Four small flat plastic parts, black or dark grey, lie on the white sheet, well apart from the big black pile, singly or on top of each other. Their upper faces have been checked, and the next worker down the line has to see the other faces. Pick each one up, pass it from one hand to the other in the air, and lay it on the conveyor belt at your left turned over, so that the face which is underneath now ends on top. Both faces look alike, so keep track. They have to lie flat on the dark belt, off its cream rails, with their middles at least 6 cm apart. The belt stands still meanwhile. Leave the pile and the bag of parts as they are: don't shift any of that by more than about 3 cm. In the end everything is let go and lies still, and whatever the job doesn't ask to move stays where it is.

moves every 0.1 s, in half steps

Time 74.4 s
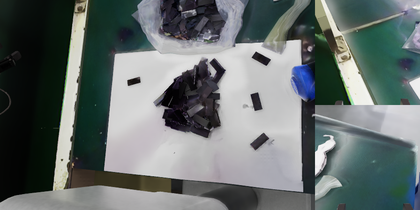C563 R540651327483558580598502519070e531640202 L348619317538558572588501453071e338618200

R498484498500500500483 L504502497499502496463
R496468499500498500483 L510502497497502492463
R477448495493482497489 L519508491494504485476
R458438488487464496500 L528510488491508479494e484476488
R450448487484448490500 L534514485488508473500e482470485
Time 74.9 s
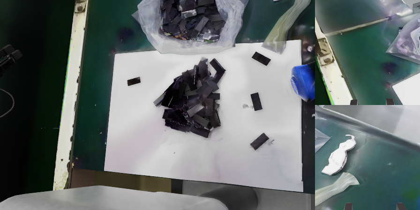C563 R533642324470564571593503537054e543634206 L353619315549555567585487449035e337617199

R449468483480440485500 L534520481484510472500
R453486483479438481500 L537520480483510470500
R453490483481436481500 L540518482483510468500
R451498481483436478500e579388567 L542514482485510468500e487478494
R453500485484438476500e556398577 L540516482485510468500e482470491
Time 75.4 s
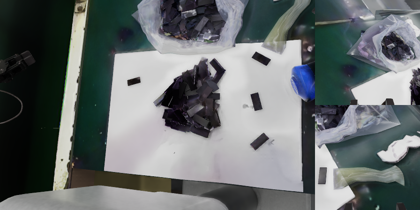C563 R518639318450580533558502582054e566611221 L364622311570546555572457445035e335614198

R457506484488438473500 L535524479484512472500
R456506488492438473500 L537522480483512470500
R456510488496438470500 L542518482483510468500
R455512486496436470500e501386587 L542516482485510468500e486478500
R455514486499434470500e487396587 L542516482485510468500e480470499
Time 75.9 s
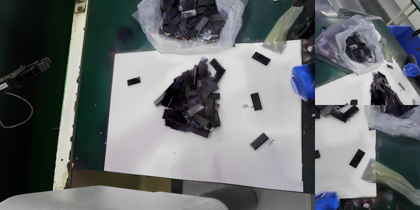C563 R505644312460592501506501600054e570589240 L375625306586529542550432446035e333611198

R456518488503430469500e471406587 L537526478482512472500
R456522490508432471500 L539522480483512470500
R458526492510436472500 L542516482485510468500
R460536490512436474500 L542516482485510468500e482480517
R462540488514436474500 L542516482485512468500e479474521
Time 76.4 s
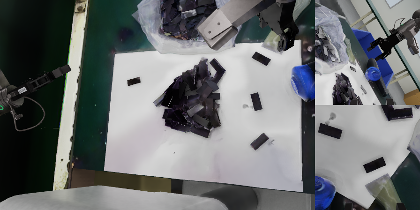C563 R495652309487599493449499586054e561576258 L385628301595507530522415452035e330608201

R464546487515440478500e460476544 L537526478484512474500
R466550487513444482500e461474538 L536520482486510474500
R478558491510462488500 L528512488489508477500
R480566491507476493500 L523510491491506483500e492496517
R491554491501490496500e478496517 L515504494494504489500e490488514
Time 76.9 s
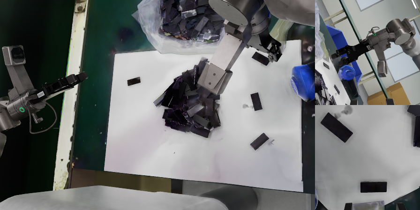C563 R488666307499600500422499563054e553574265 L393631297597491523501408460035e329608205

R495538493e482486515 L509506495497504494500
R505514503 L504502499
R502504502
hold
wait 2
R498504502
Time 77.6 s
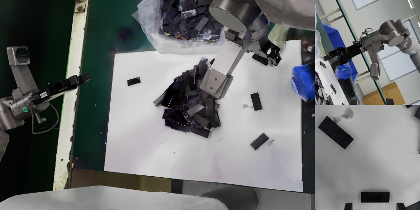C563 R488669307500600500422500562054e551573267 L394632297597490522499408461035e328608207

R498510502
R498512500
R500514500e489482508
R500514502e487478510
R505508503
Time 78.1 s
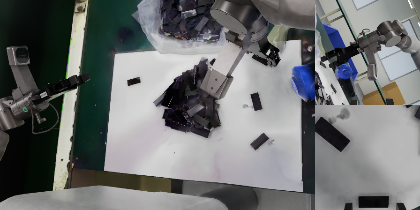C563 R487672308500600500422500562054e549571269 L393632297597490522499408461035e328608207

R502510502
R500512500
R500512498
R500510498e491488505
R502510500e491484505
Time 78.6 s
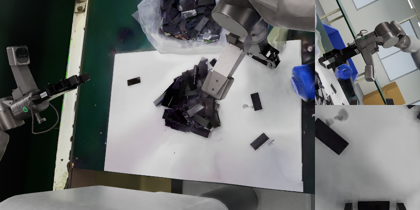C563 R487675308500600500422500562054e548571270 L393632297597490522499408461035e328608207

R502506502
R502506502
R500506500
R500508498
R500508498
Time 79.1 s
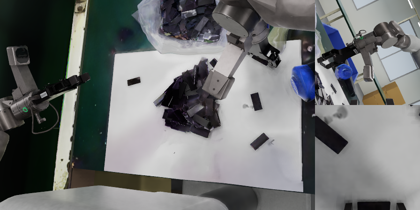C563 R487676308500600500422500562054e547570270 L393632297597490522499408461035e328608207

R500500500
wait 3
R500502500
R500504500
R500504498
R500504498
R500504498
R500504498
R500504498
R500504498
R500504498
R500504498
R500504498500500500495 L502500500
R500504498500500500495
R500504498500500500491 L506500501
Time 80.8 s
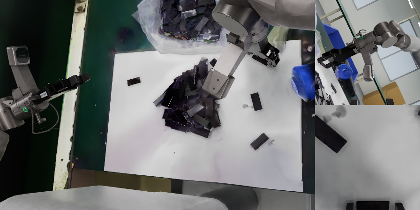C563 R487676308500600500422500562049e547570270 L394632297597490522499408461035e328607207

R500504498500500500491 L508500501
R502504498500500500491 L510498500e494490503
R502504498500500500491 L512498502e492488503
R500494498498500502491e500486500 L512502500
R498484498499500504491e504480497 L512500500
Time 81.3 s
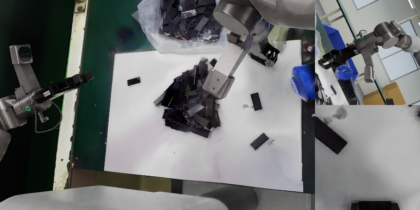C563 R487675308499600499422500563039e547569270 L396632297597490522499408461035e328607208

R490458500494502515491 L512496502
R478436499492504526495 L512496502
R462422504491508534495 L512498502
R445418500487508536495 L512498502
R435424500487506536506 L512498502e496494503
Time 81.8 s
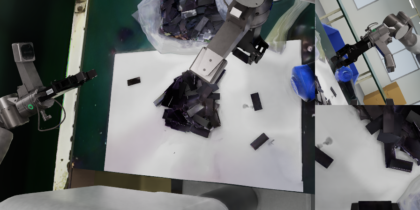C563 R477659306473596489427487567039e553567266 L399632298597490522499408461035e328608208

R428430503489506536500 L512498500e496494503
R421440500487508536500 L512500500
R419446498486508539500 L512498502
R414454495486506539500 L512496502
R412458493487506536500 L512496502
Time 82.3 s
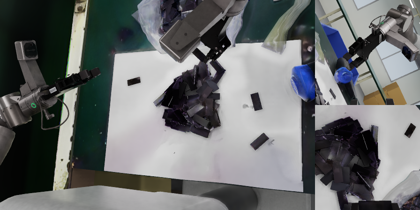C563 R456645305442579481438472573039e552571266 L401631299597490522500408461035e328607209

R410462491487506536500 L512498502
R410462491485506537500 L512498500
R407468490485506537500e479558511 L512498500
R405470490485506537500e475566512 L512496502
R403474486484506539500 L512496502
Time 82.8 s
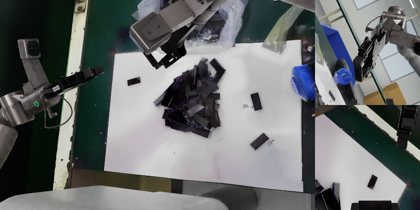C563 R432635303419553477453464581039e547582269 L404631299597490522500408461035e328609209

R405476488484506539500 L512496502
R407480486483506537500 L512498500
R407484486485506537500 L510498500
R421490484485504537500e455574499 L510498500
R435496485485504535500e458576490 L508498501
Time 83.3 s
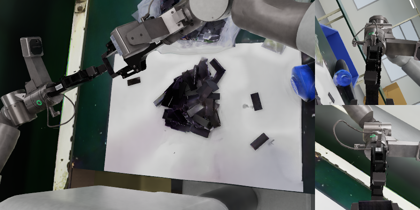C563 R410630300405520476470462587039e538596271 L406631300597490522500408461035e329610209

R458502492489504524500 L506498501
R473504492494502513500 L506498501
R488500500497502507500 L504498499
hold
hold
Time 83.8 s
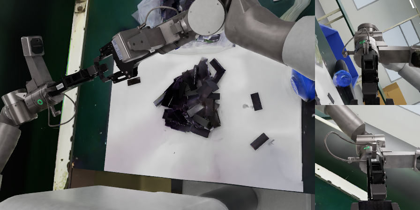C563 R406631299403511477475463590039e533603270 L407631300597490522499408461035e329610209

hold
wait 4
L500500500498498500465
L500500500498498500465
L502500500500500500479
L500502500500500500485
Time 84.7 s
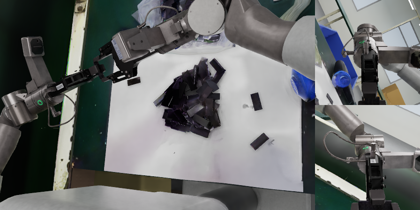C563 R406631299403510477475463589039e533603270 L407630300597490523499408461016e329610209

L500502500500500500485
L500502500500500500485
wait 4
R500500500500500500515
R500500500500500500515
R514498502500500500510 L484500498
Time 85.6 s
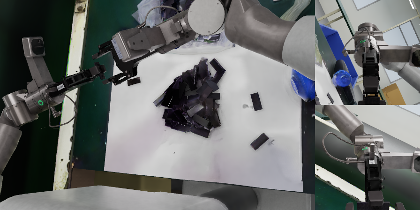C563 R406631300403510478475463590052e535603269 L407631300597489523499408461016e329609209

R531498503 L469500497
R565502500501502492500 L437510499504498516490
R590506497502504484500 L411514501511498531490
R602514491503508465500 L406514510515496548490
R599518483502510449500e587444457 L415516515517494560490
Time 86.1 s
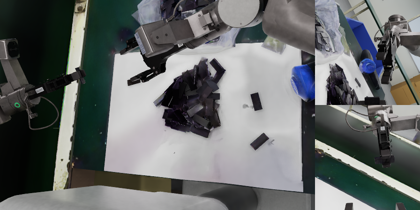C563 R425634299406528482474469591053e549596264 L389635300596513525523414455016e324599207

R594516478504510445500e574444456 L421514516516496564490
R592514478504512445500 L422512518512498565490
R591520476504510445500 L421512524510500563490
R589524474504510445500 L422512530508500564490
R587530475504512443500 L420518534502502564490
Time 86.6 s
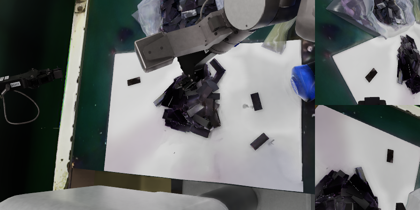C563 R448640294430571492473483595053e562582256 L368641306572563529567446450016e322590207

R585530473504510443500 L420518534499504563490
R583534473504510443500e504474499 L419524538495508561490
R581538474504510445500e495480509 L417528541491512560490
R574542471502510447500 L415534543487516559490
R575548473502510443500 L415540543482520557490
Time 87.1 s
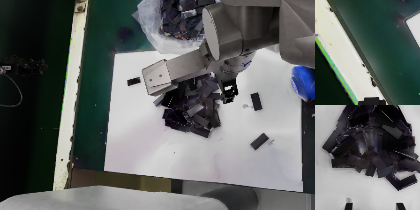C563 R470651287474596499479495598053e561575257 L345649316530594518582485444016e319577224

R567556474500508449500 L421550540479526550490
R561562475502506457500 L423554540479532546490
R545566479502502473500 L428564535481528535490
R530566485500500488500 L438572530483524525490
R519552489 L454574517490512514490
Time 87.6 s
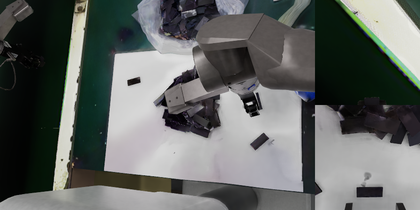C563 R482666283499600500483500599053e556575263 L327664326502600502569500428016e325565249

R509536495 L473570506495504507490
R504518499 L488552498
R502508500 L498532498
R500502502 L502514502
R501502504 L505504503
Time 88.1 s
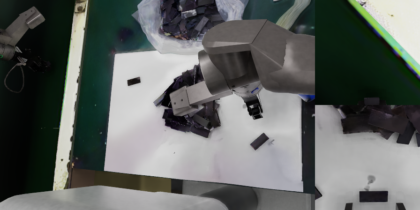C563 R483669282499600499484500599053e556577263 L324674326499600500569500427016e327567254

L507498503
L507498503
L507498503
L505498503
L505498503
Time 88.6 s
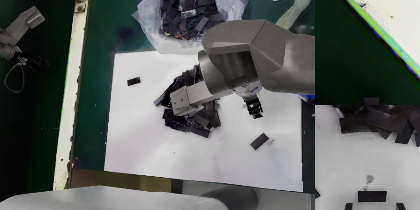C563 R483669283500600500483500599053e556577263 L324674326499600500568500427016e327567254

L504500501
hold
hold
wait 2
R502504498 L500504500
R502506498 L500506500
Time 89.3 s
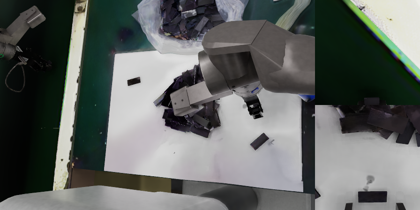C563 R483670283500600500483500599053e556578263 L325674326500600500568500427016e327567255

R500508500 L500510500
R500508500 L498510500
R500506500 L498508498
R500506500 L498504500
R500506502e495490507 L500504500
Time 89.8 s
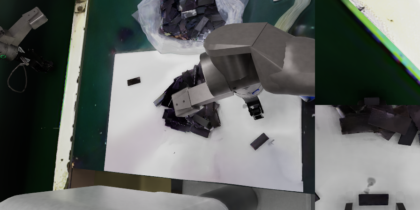C563 R483672282499600500483500599053e556578263 L325675326500600500568500427016e328568255

R500508500e493490507
R502506500 L498504498e505490507
R500506498 L498504500e505490509
R500508498 L494502499
R499508496 L496502501
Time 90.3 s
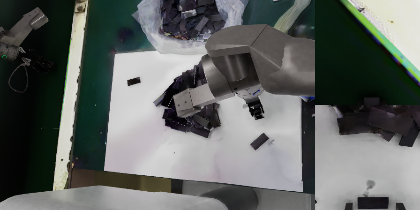C563 R483673283500600500483499599053e555578264 L325676326500600500568500427016e328567256

R500508498 L498502500
R500504498 L498506498
Re495488507 L498508498
Re493484507 L498508498
L498506498
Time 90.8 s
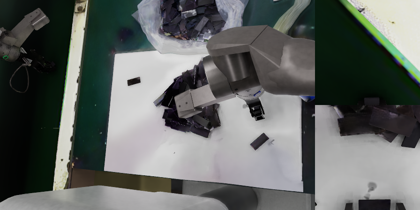C563 R483674282500600500483500599053e555577264 L325677326500600500568500427016e329567257

L498506498
L498508498
L500500500
L500500500
hold
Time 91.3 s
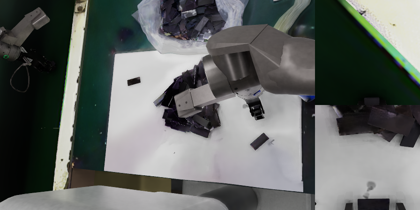C563 R483674283500600500483500599053e555576264 L325677327500600500568500427016e329567257

hold
hold
hold
R498504498 L498500498500500500514
R495510497500498500500 L498498498500500500513
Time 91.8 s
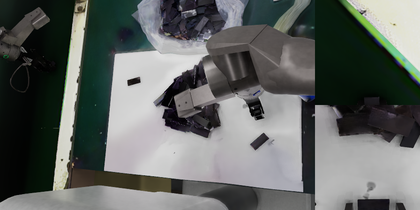C563 R483674282500600500483500599053e554576264 L325677327500600500568500427021e329567257

R497512496 L500494498500500500511
R500510498 L498494498
R502506502 L498488500
Re495488507 L500484500
Re493486507 L500480500
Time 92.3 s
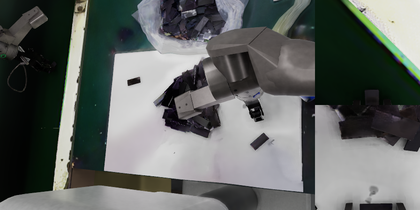C563 R482676282499600500483500598053e554576265 L325675327499600500568500427028e328566256

L500478500
L500486502
L500494502
hold
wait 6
R502502502500500500495 L502488500500500500506
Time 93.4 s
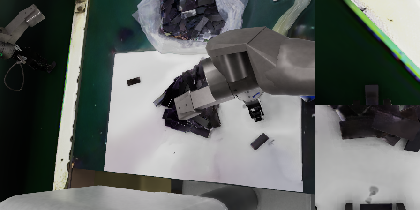C563 R482676282499600500482500598053e553575265 L325672327500600500568500427029e327565255

R502502502500500500495 L502476500500500500506
R502504502500500498491 L518454495503494495500
R502504502500500498491 L530436487507490491500
R502504502500500500491 L547434479513482480500
R504502501500502500491 L557440473518476471500
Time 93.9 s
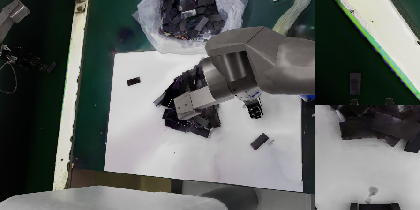C563 R482676282499600500482500598040e553574265 L331660322508600505575497434034e323566243

R502492502500500502491e500478500 L560448471519476465500
R500482502501500504491e504470497 L563450472519478463500
R491454505500496516495 L564456470516482461500
R479436507500492528495 L565460472516486459500
R464424518501492536495 L563462472514488455500
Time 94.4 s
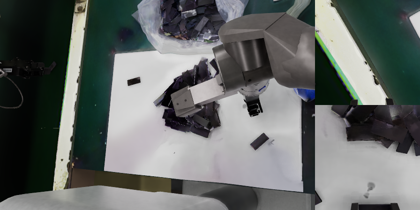C563 R479667282485599498478498598039e558569261 L347650314539589521581477446034e319581219

R451420524502492538506 L562464470511488454500
R439424527502492540500 L561468473510492456500
R433430528502492540500 L561472473507494454500
R429440529500494540500e509526491 L559474475505496453500e510518462
R425446527500492538500e502534500 L557478475503498453500e508510471
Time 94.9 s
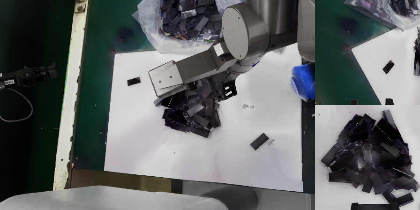C563 R462649289451587496473489595039e563570255 L364642307571564529568448448034e322591207

R421452526498492539500 L549486474499498456500
R415456525498492541500 L551486476497500454500
R415462525498492541500 L554486480495500454500
R414464523498490541500 L552486484493502453500
R412466523500490540500 L552488484491502453500e496502517
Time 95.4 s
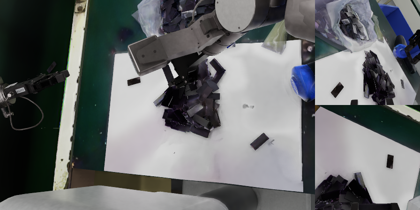C563 R441638295424564490470479593039e558578260 L378636301592528527539422450034e323595205

R411470524500492538500e462560528 L551492486489502455500
R408474520498492539500e454568529 L553494486487504455500
R407476516498490541500 L553492490487504455500
R409482514498490541500 L558490495488504463500
R409484512498492541500 L562490497489504469500
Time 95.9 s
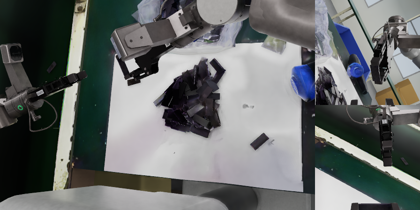C563 R418631299407533483472468590039e546592267 L392633299597495523505409459034e324599210

R422490506498492539500 L565488500493502481500
R435494500497492537500 L565490502497500492500
R457500498498494525500e453556499 L555488504
R473504496496496515500e467542495 L545490503
R488500500499498508500 L529494504
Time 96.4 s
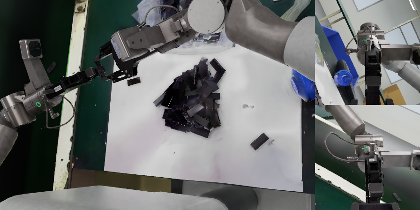C563 R406631299403511477475464590039e534604269 L406631300597490523500408461034e327606210

R496500499 L517496504
L507498503
hold
hold
hold
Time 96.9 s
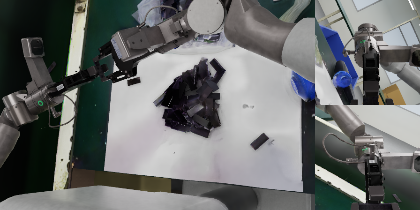C563 R405630299403510477475463590039e533605269 L407631300597490523499408461034e327607210

hold
hold
hold
hold
L500500500500500500466
L500500500500500500466
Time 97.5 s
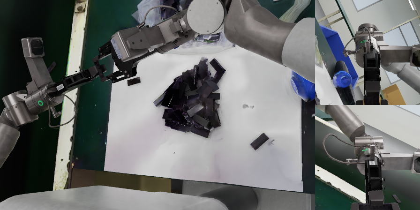C563 R405630299403510477475463589039e533605269 L407631300597490523499408461019e327607210

L500500500500500500479
L500500500500500500485
L500500500500500500485
L500500500500500500485
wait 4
R500502502500500500515
R500502502500500500515
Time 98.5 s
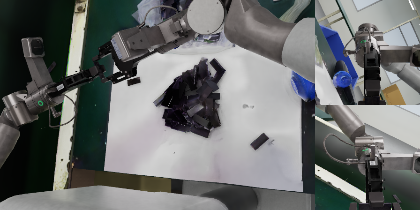C563 R406630299403510477475463589047e534605269 L407631300597490523499408461016e327606210

R514500502500502500510 L483502496
R529498502 L469504495
R564502494506494497500 L437514495504498516490
R588504483513488494500 L414520495511498531490
R594508480526478486500 L409522498515496548490
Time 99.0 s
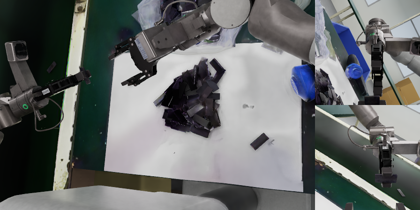C563 R419632296406516471467458585053e541602266 L394633299597502524512411456016e324599208

R587514471537466478500 L415524501515494560490
R576510470543462475500e522466501 L419520502514496567490
R570512469543462477500e520466501 L420518504512496565490
R566510468543462479500 L418518508510498563490
R568514468543462477500 L417520511508498564490
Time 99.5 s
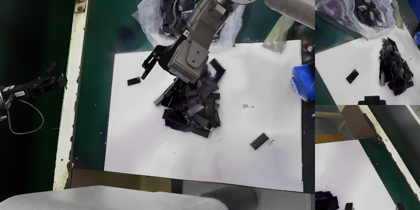C563 R439637287426548454433444548053e547592266 L373640300580553529560438449016e323590201

R568516466543462477500 L415524513504500564490
R567520464543462475500 L415524513499502563490
R565520460541460476500e520440499 L413530515493508562490
R563520460541460478500e520436497 L411534515491512562490
R565524462543460475500 L410542518487516559490
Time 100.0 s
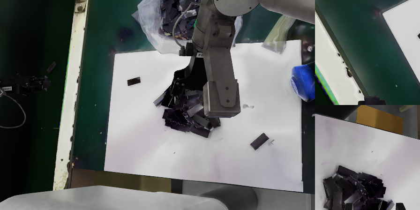C563 R456644278456579457413452500053e552581266 L349649303539589523581478446016e320582208

R565526460543460475500 L412546517482520555490
R560528457541460478500 L416554517479526550490
R560530457541460478500e516460487 L420560516479530546490
R558534457541460478500e511458492 L429570513481528535490
R559536459541460476500 L439578509485524524490
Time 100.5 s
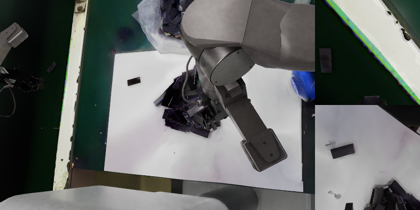C563 R472652269487598483413480454053e556574263 L328664308505600504571500430016e319574227

R554546455535464479500 L454576503490512514490
R552554454530468481500 L469570497495504505490
R542562455517480489500e505506495 L483550494
R531566461505492495500e503502495 L491534493
R522548483 L500516498e502488516
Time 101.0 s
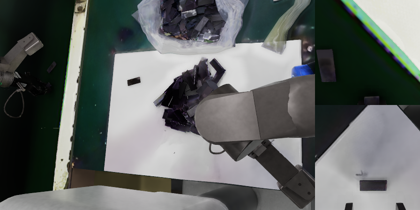C563 R482666261500600501422500437053e558575261 L323676308501600501569500427016e320573234

R508532489 L500508498e502486512
R501516496 L496498503
R502506498e495490507 L499496504
Re495486507
R503500506
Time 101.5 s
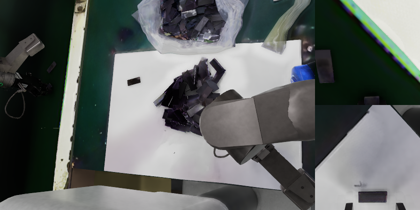C563 R483669259500600500422500437053e558576261 L323677308501600501568500427016e320572235

hold
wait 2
R500508500 L500498500500500500514
R500514500 L500498500500500500513
R499522496 L500494500500500500511
R499526496e488496512 L500492500
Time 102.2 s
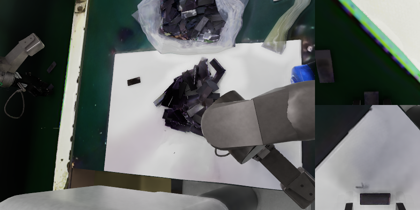C563 R483673260500600501422500437053e557577262 L323676308500600500568500427028e320572235

R499524496e486490514 L500488500
R504516499 L498486500
R502510500 L498482502
R500508498 L500480502
R500506498 L500486502
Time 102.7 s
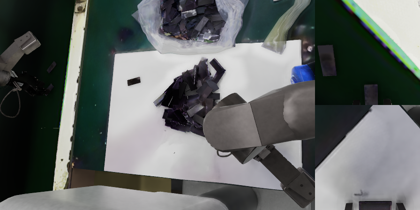C563 R483676260500600501422501437053e555576264 L323672308500600500568500427029e319572233

R502504498 L500494502
R502502498e497492505
Re497492505
hold
hold
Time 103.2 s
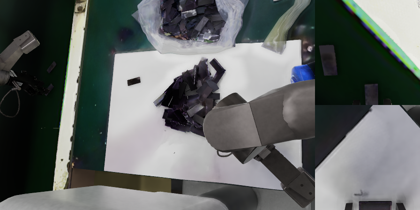C563 R483676260500600501423500437053e555575264 L323672308501600500568500427029e319572233

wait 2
R502502498498500500495 L500488500500500500505
R502502498498500500495 L502476502500500500505
R502502498498500500491 L518454501503494495500
R499502496498500500491 L532436499507490491500
R499502496500500500491e493492507 L548434497513482480500
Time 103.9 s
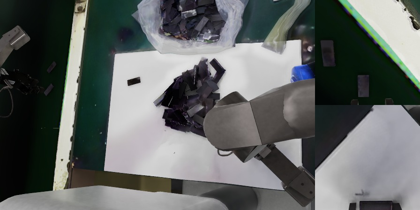C563 R483676260500600501423500437042e555574264 L327662307505600502572498431033e319575226

R499502496500500500491e493490507 L558440493516476473500
R499492496496502501491 L563450489517476467500
R499482496494504501491 L565454488517478463500
R489456506483514509495 L563460487514480461500
R478434513472524516495 L565462488514484459500
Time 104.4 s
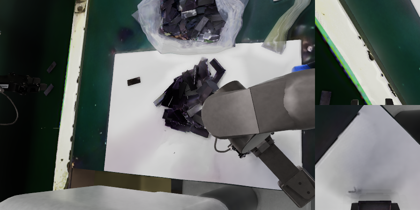C563 R481670259496599490419491442039e555570264 L344650303534592519581481445033e320586210

R461422538471534521495 L565466488514488457500e512524448
R449422548469536521506 L563470487512490458500e513516454
R438428556467536521500 L556478483506492459500
R432434557465536521500 L560480485504494457500
R426442558465536521500e473506524 L559480489503496455500
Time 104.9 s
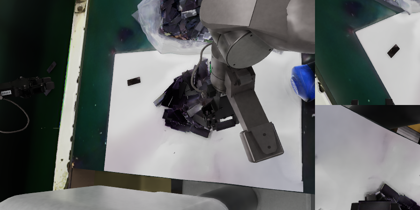C563 R467652269470589465410462478039e554564264 L361642300565570529572454449033e323592201

R424448558465536521500e472514527 L559480489501498453500e506506487
R421456552463536522500 L557484491499500454500e499496496
R419458553463536522500 L553492488495500456500
R417462553463536522500 L553492490493502455500
R417466551461534522500 L554490494493502453500
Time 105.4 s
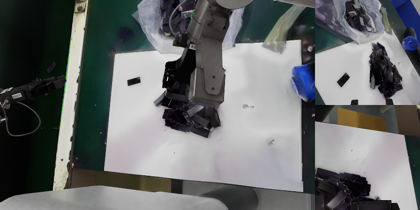C563 R446640283441566453420445523039e545569271 L376637298589536528546427449033e324595201

R414470549461534522500e465552521 L552492496491502455500
R412472548463536522500e470560517 L552492496489504455500e491500534
R408472544461536524500 L552492498487504455500e490498540
R407474542461536524500 L552498496484504458500
R407478538461536522500 L557496500486504464500
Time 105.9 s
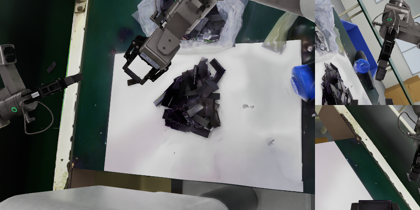C563 R423633296416537459445446564039e537581275 L390633298597500524511410457033e324598207

R408480532461534522500 L561494503489504469500
R418486520463532524500e479570495 L564492507493502481500
R433494510465532521500e490572485 L564494507497502490500
R455498499472522516500 L554490506
R471496492481512511500 L543492506
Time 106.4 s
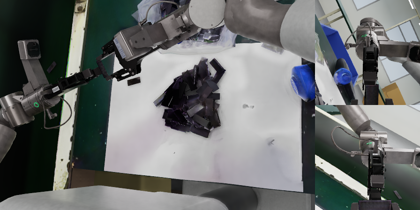C563 R407631300404513476472461588039e533594274 L404631299597490522499408461033e326605211

R485494496491506507500 L529496504
R493494495 L518498501
R498494498 L508500501
R498492500
R498492500
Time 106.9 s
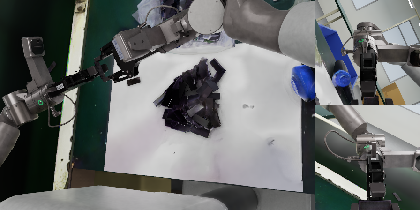C563 R406631300403511477474462589039e532595274 L407631300597489522499408461033e327607211

R498494500
R498496498
hold
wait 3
L500500500500500500467
L500500500500500500467
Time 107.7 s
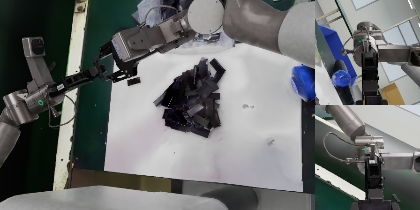C563 R406631299403510477475463589039e532595274 L407631300597489522498408461018e327607211

L500500500500500500480
L498504500500498502485
L498504500500498502485
L500504500500500502485
L500502502
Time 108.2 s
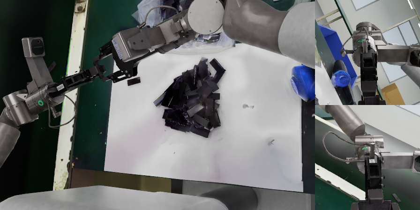C563 R406631299403510477475463589039e532595274 L407631300597489522499408461016e327607211

hold
hold
hold
R500498500500500500514
R500498500500500500511 L498502500
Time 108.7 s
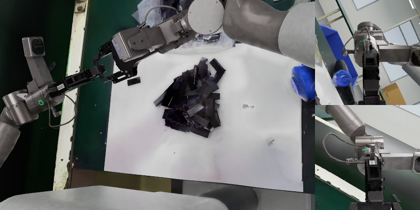C563 R405631299403510477475463589046e533595274 L407631300597490522499408461016e327606211

R510500502500500498506 L483502496
R521502507 L469500493
R539508516500504488500 L438510489504498514490
R551514519499508480500 L415514484510496529490
R545524519497512468500 L411518485513496549490
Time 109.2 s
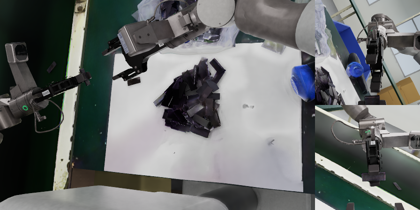C563 R413633302404520480474466590050e537591273 L394634297597503523513411457016e324598207

R535536517496512460500 L417518486515496560490
R518538513498512458500 L421514488515496562490
R510544513498512458500e499472506 L422514490513496563490
R499544506498512458500e485478510 L420514492510496563490
R493544505498512458500 L418514492507498562490
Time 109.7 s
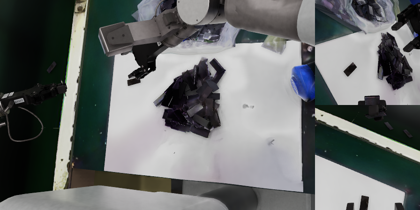C563 R416644305417554489475480595050e538582275 L372641295579554529560438449016e324590196

R488540502500510458500 L416520490503502562490
R488542502498510458500 L414524491499504563490
R486542502498510458500 L414528491495508561490
R487544506498512458500 L413532489491510560490
R487542506498512458500e422494520 L413538489486516557490
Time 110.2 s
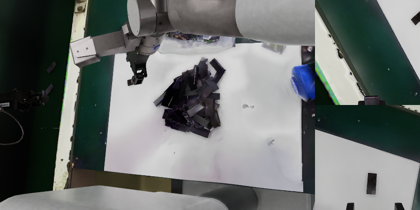C563 R413655305442581494479493598050e523576280 L348649293538590522582478447016e323582197

R484542504498512458500e414502517 L413544489482520553490
R480540503498510462500 L415552488479526550490
R482542501499510464500 L419558488479530546490e487486559
R484544502498508474500 L431568488480528531490e491500548
R482542503500504486500 L446574490485524518490
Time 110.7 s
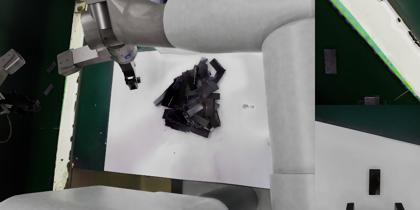C563 R408665305467594496486500599050e503576283 L326664290503600503571500430016e319577209

R490536503501504492500e473536496 L460570490492514511490
R496526503e489536496 L476568487497504505490
R498514502 L490550489
R503508504 L497532490e501518504
R505504505 L501514496e502518500
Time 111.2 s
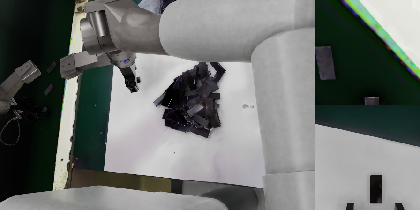C563 R407669304469595496487500599050e500581282 L321676288499600500568501427016e319578213

R505502505 L506504501
R505502507 L504498501
R503502506
R503502504
hold
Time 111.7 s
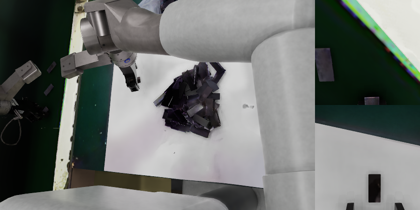C563 R407669305469595496487500599050e500581282 L321677288499600500569501427016e319579213

hold
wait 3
R494502499500500500479 L500498500500500500514
R486504500500500500479 L500498500500500500513
R475510498498500500487 L500496500500500500511
R469514497 L500494500
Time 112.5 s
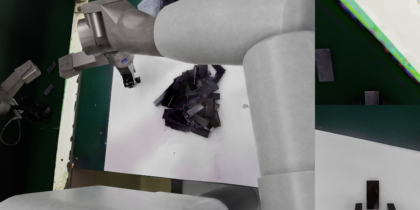C563 R404670305470595496487500599029e497583281 L321676289500600500569500427028e319579212

R475520496 L498488500
R478522491 L498486500
R486520490 L500482500
R490518487 L500482498e503510491
R495512495 L500482498e503510491
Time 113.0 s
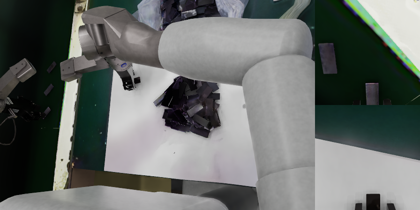C563 R402675305469595496487500599029e495594278 L321672288500600500568500427028e319579211

R495506497 L502480502
R497504496 L500486502
R499504494 L498496502
R499504494
R499504494
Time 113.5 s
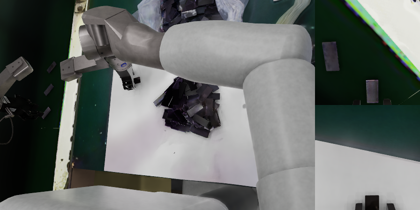C563 R401675305469595496488500599029e495596278 L321670289500600501569501427028e319580210

R499504494
R499504494
R499504494
R499504494
R499504494
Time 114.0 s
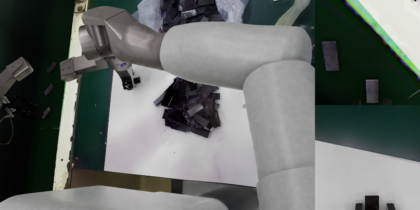C563 R401675305469595496487500599029e495597278 L321670289500600500569500427028e319580210

R501504494
R501504494
R501504496
R501504496500498500495
R501506494500498500495
R501506496500500498491
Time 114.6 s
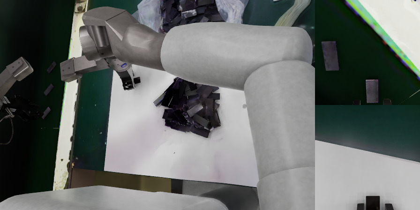C563 R401675305469595496487500599024e495597277 L321670289500600500569500427028e319580210

R499506496500500498491
R500504498498500500491
R502504500498500500492
R502504500500500500493
R502502498500500500495
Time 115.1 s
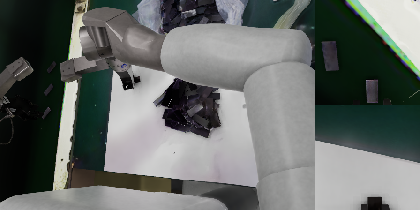C563 R401675305469595496487500599016e495598277 L321670289500600500569500427028e319580210

R502498498500500500495
R502492498500500498506
R502480500
R498468500
R496462499
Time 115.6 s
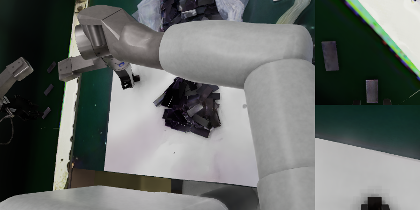C563 R402672305470595497487499599016e495596278 L321670289500600500569500427028e319580210

R495462497
R495476497
R495488497
R497496496
R495496497
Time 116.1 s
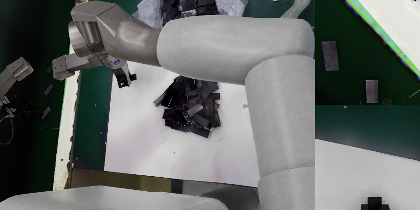C563 R402669305470595497487500599016e496594279 L321670289500600500569500427028e319580210

R498496498
R498496498
hold
hold
hold
R500496500499500506500 L502486502500500500529
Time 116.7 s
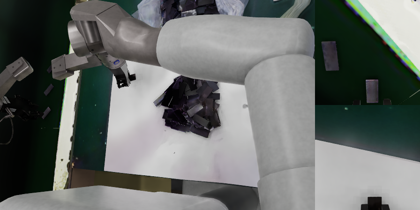C563 R401668305469595496487500599016e497594279 L321669289500600500569500427033e319580210

R498492500500498510500 L505472503500500500529
R502482500500496516500 L524444511503494493518
R500472498502494524500 L540426512506486485500
R504466499501494530500 L558424520514478474500
R506462497501494532500 L570430520519474463500
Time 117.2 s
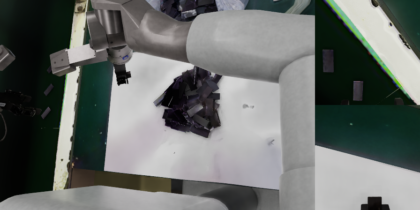C563 R401661305451587495482495598016e508597278 L332655291514599505576492435056e320581207

R508460497501494532500 L575438517517476455500
R510460497501494534500 L575444517517478453500e509512466
R512462498501494534500 L575452515513484450500e508504473
R512462496501494532500 L570460506509488450500
R512462496501494532500 L570466508506492448500
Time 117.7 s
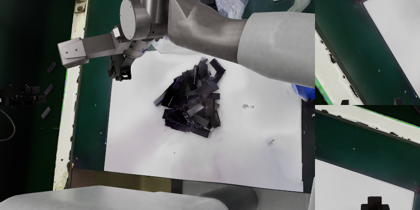C563 R402650304427568492478487597016e523603274 L353643294555581520575463445056e322586200

R514462496501494532500 L572466509504494447500
R516464498501494532500 L570470510500498443500e497496509
R514464496501494532500e533536467 L568472510500500443500e492486517
R516464496501494532500e527538466 L561484505494502446500
R516466496501494532500 L563484503490502447500
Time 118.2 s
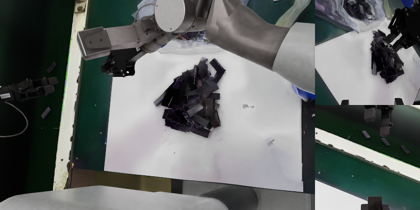C563 R405638303411543488476478595016e532610267 L372634296588543520547430446056e321586204

R516466498501494532500 L562482507488504445500
R516466498501494532500 L562482507488506445500
R516466498501494532500 L559490505486506447500
R514466496499494533500 L557492502482508448500e489450601
R510468497499494533500 L559494501481508456500e503530548
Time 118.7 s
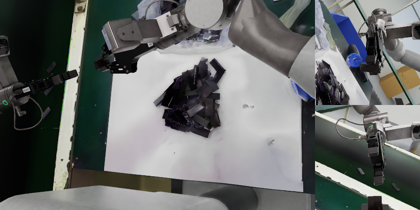C563 R408627301403515481477469592016e534615262 L387629297599500515506411455056e319584219

R505468495501494532500 L563486505484508458500e522602501
R493478493501494530500 L575472513493506465500e528608498
R483490494498494529500 L577470515498504476500
R481500497497496521500e460530490 L562476511500502490500
R486506500498498512500e470524490 L553482504
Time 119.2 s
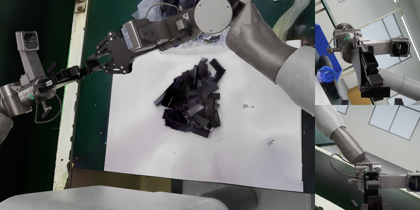C563 R406622300403491476481464591016e528621259 L403626300597482513488408462056e324601219

R494506501 L535488503
R498508500 L524490500
R500504500 L512494500
R500506498 L506496499
R500506498
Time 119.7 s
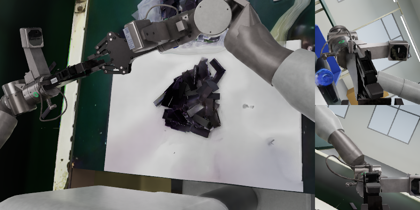C563 R406622300404490476481464591016e526622259 L407624300597481513487409461056e324603219

R500504500
hold
hold
L502496500502500500494
L504494499502500500494
L502496500500500500487
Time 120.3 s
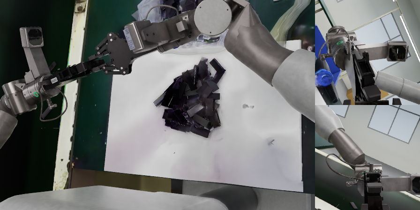C563 R406622300403490476481464591016e526622259 L407624300597481512487409461050e325603219

L500498500500500500487
L500500500500500500487
L500498500500500500487
L500498500500500500487
L500498500500500500494
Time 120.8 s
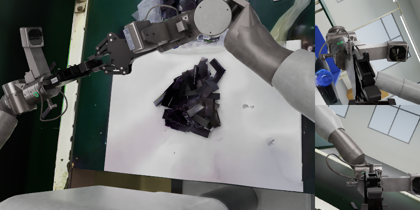C563 R406622300403490476481464591016e526622259 L408624300597481512487409461039e324603219

R500502500500500500516 L500498500500500500494
R500502500500500500516 L500498500500500500494
R504502499500500500511 L486502498500500500504
R508500501 L469508497
R519500503 L438520491504498514500
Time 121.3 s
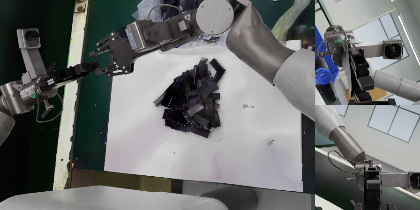C563 R407623300403491476481464591031e527622259 L403624299597481512487409460039e324600218

R527500504 L417526486510496525500
R536498509 L412530483515494544500
R540500508 L420534480515494556500e491446441
R542500510 L423534475516496566500e507490412
R544502512 L414528481518490568500e516506403
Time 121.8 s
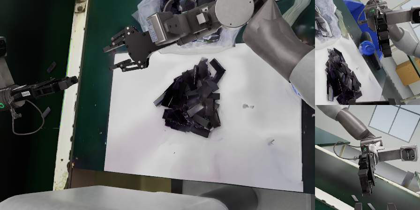C563 R416624302403491476480463591031e531621257 L384632294597522515526418449039e321588209

R540502512 L412522483516490564500
R538502510 L418520478513492561500
R529500508 L420524478509496559500
R526500508 L419526476507496560500
R517498504 L419530472503498558500
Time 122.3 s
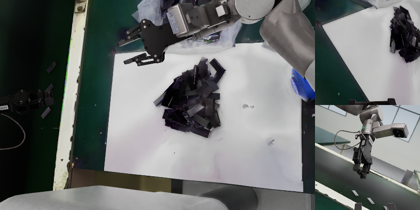C563 R424625304403491476481463591031e535620256 L362640288570568522567450445039e324586194

R510498502 L417532470498502557500e506466471
R504496501e509488507 L414538468494506557500e502464484
R502496500e509486509 L414544464492508558500
L415548462490512554500
L415550460487516550500
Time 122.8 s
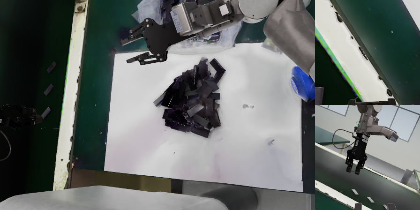C563 R425625304403491476481463591031e536619257 L340651280528595514579485441039e325578190

R500494500 L421558461484524545500
L424564463482528543500e492496517
L434572463486522530500e496516511
Re507488509 L449574471492516515500
Re507486509 L460572476495508509500
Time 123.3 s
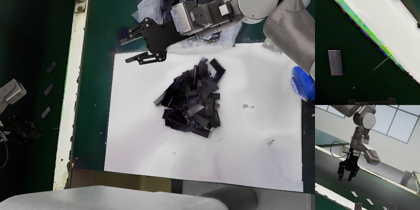C563 R425625304403490476481464591031e537618258 L322667272501600501569501427039e324577193

L475566480
L490546487e505536495
L495530493e507540493
L503514504
L500504500
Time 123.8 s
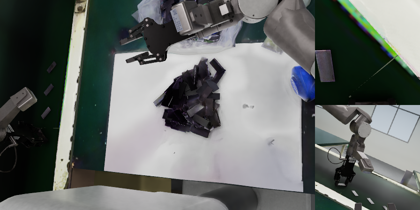C563 R425625304403490476481464591031e537617258 L320676270500600500568500427039e324582193

L498502500
hold
hold
L498498500500500500515
L498498500500500500515
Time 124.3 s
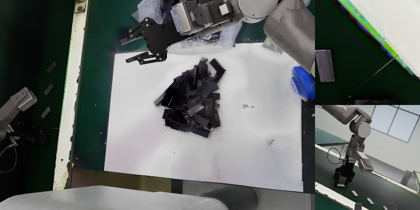C563 R425625304403490476481464591031e537617258 L320676270500600500568500427047e324582192

L498494500500500500511
L498490500
L498476500
L498464498e506504487
L498454500e506502485
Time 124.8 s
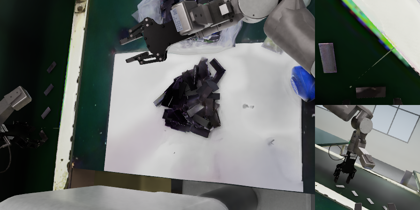C563 R425625304403490476481464591031e537617258 L320670269500600499568499427053e325581191

L501448504
L499450504
L496458501
L496472501
L498482500
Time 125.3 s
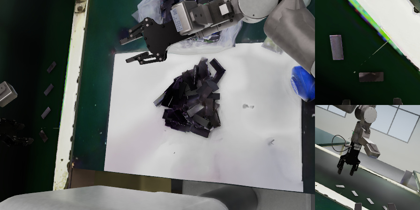C563 R425625304403490476481464591031e537617258 L320660270500600500568500427053e325581189

L500492498
hold
hold
hold
hold
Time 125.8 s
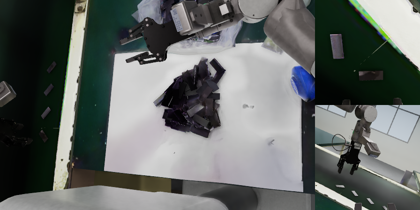C563 R425625304403490476481464591031e537617258 L320660270500600500568500427053e325580189

hold
hold
hold
hold
hold
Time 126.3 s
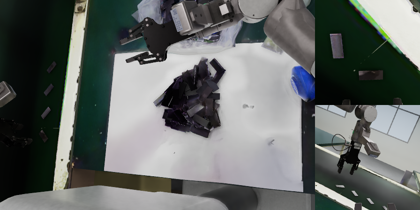C563 R425625304403490476481464591031e537617258 L320660270500600500568500427053e325580189

hold
hold
hold
hold
hold
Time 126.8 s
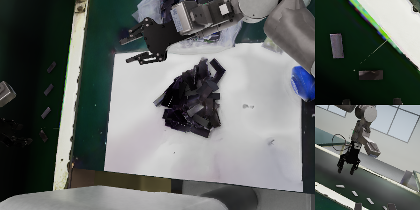C563 R425625304403490476481464591031e537617258 L320660270500600500568500427053e325580189

done
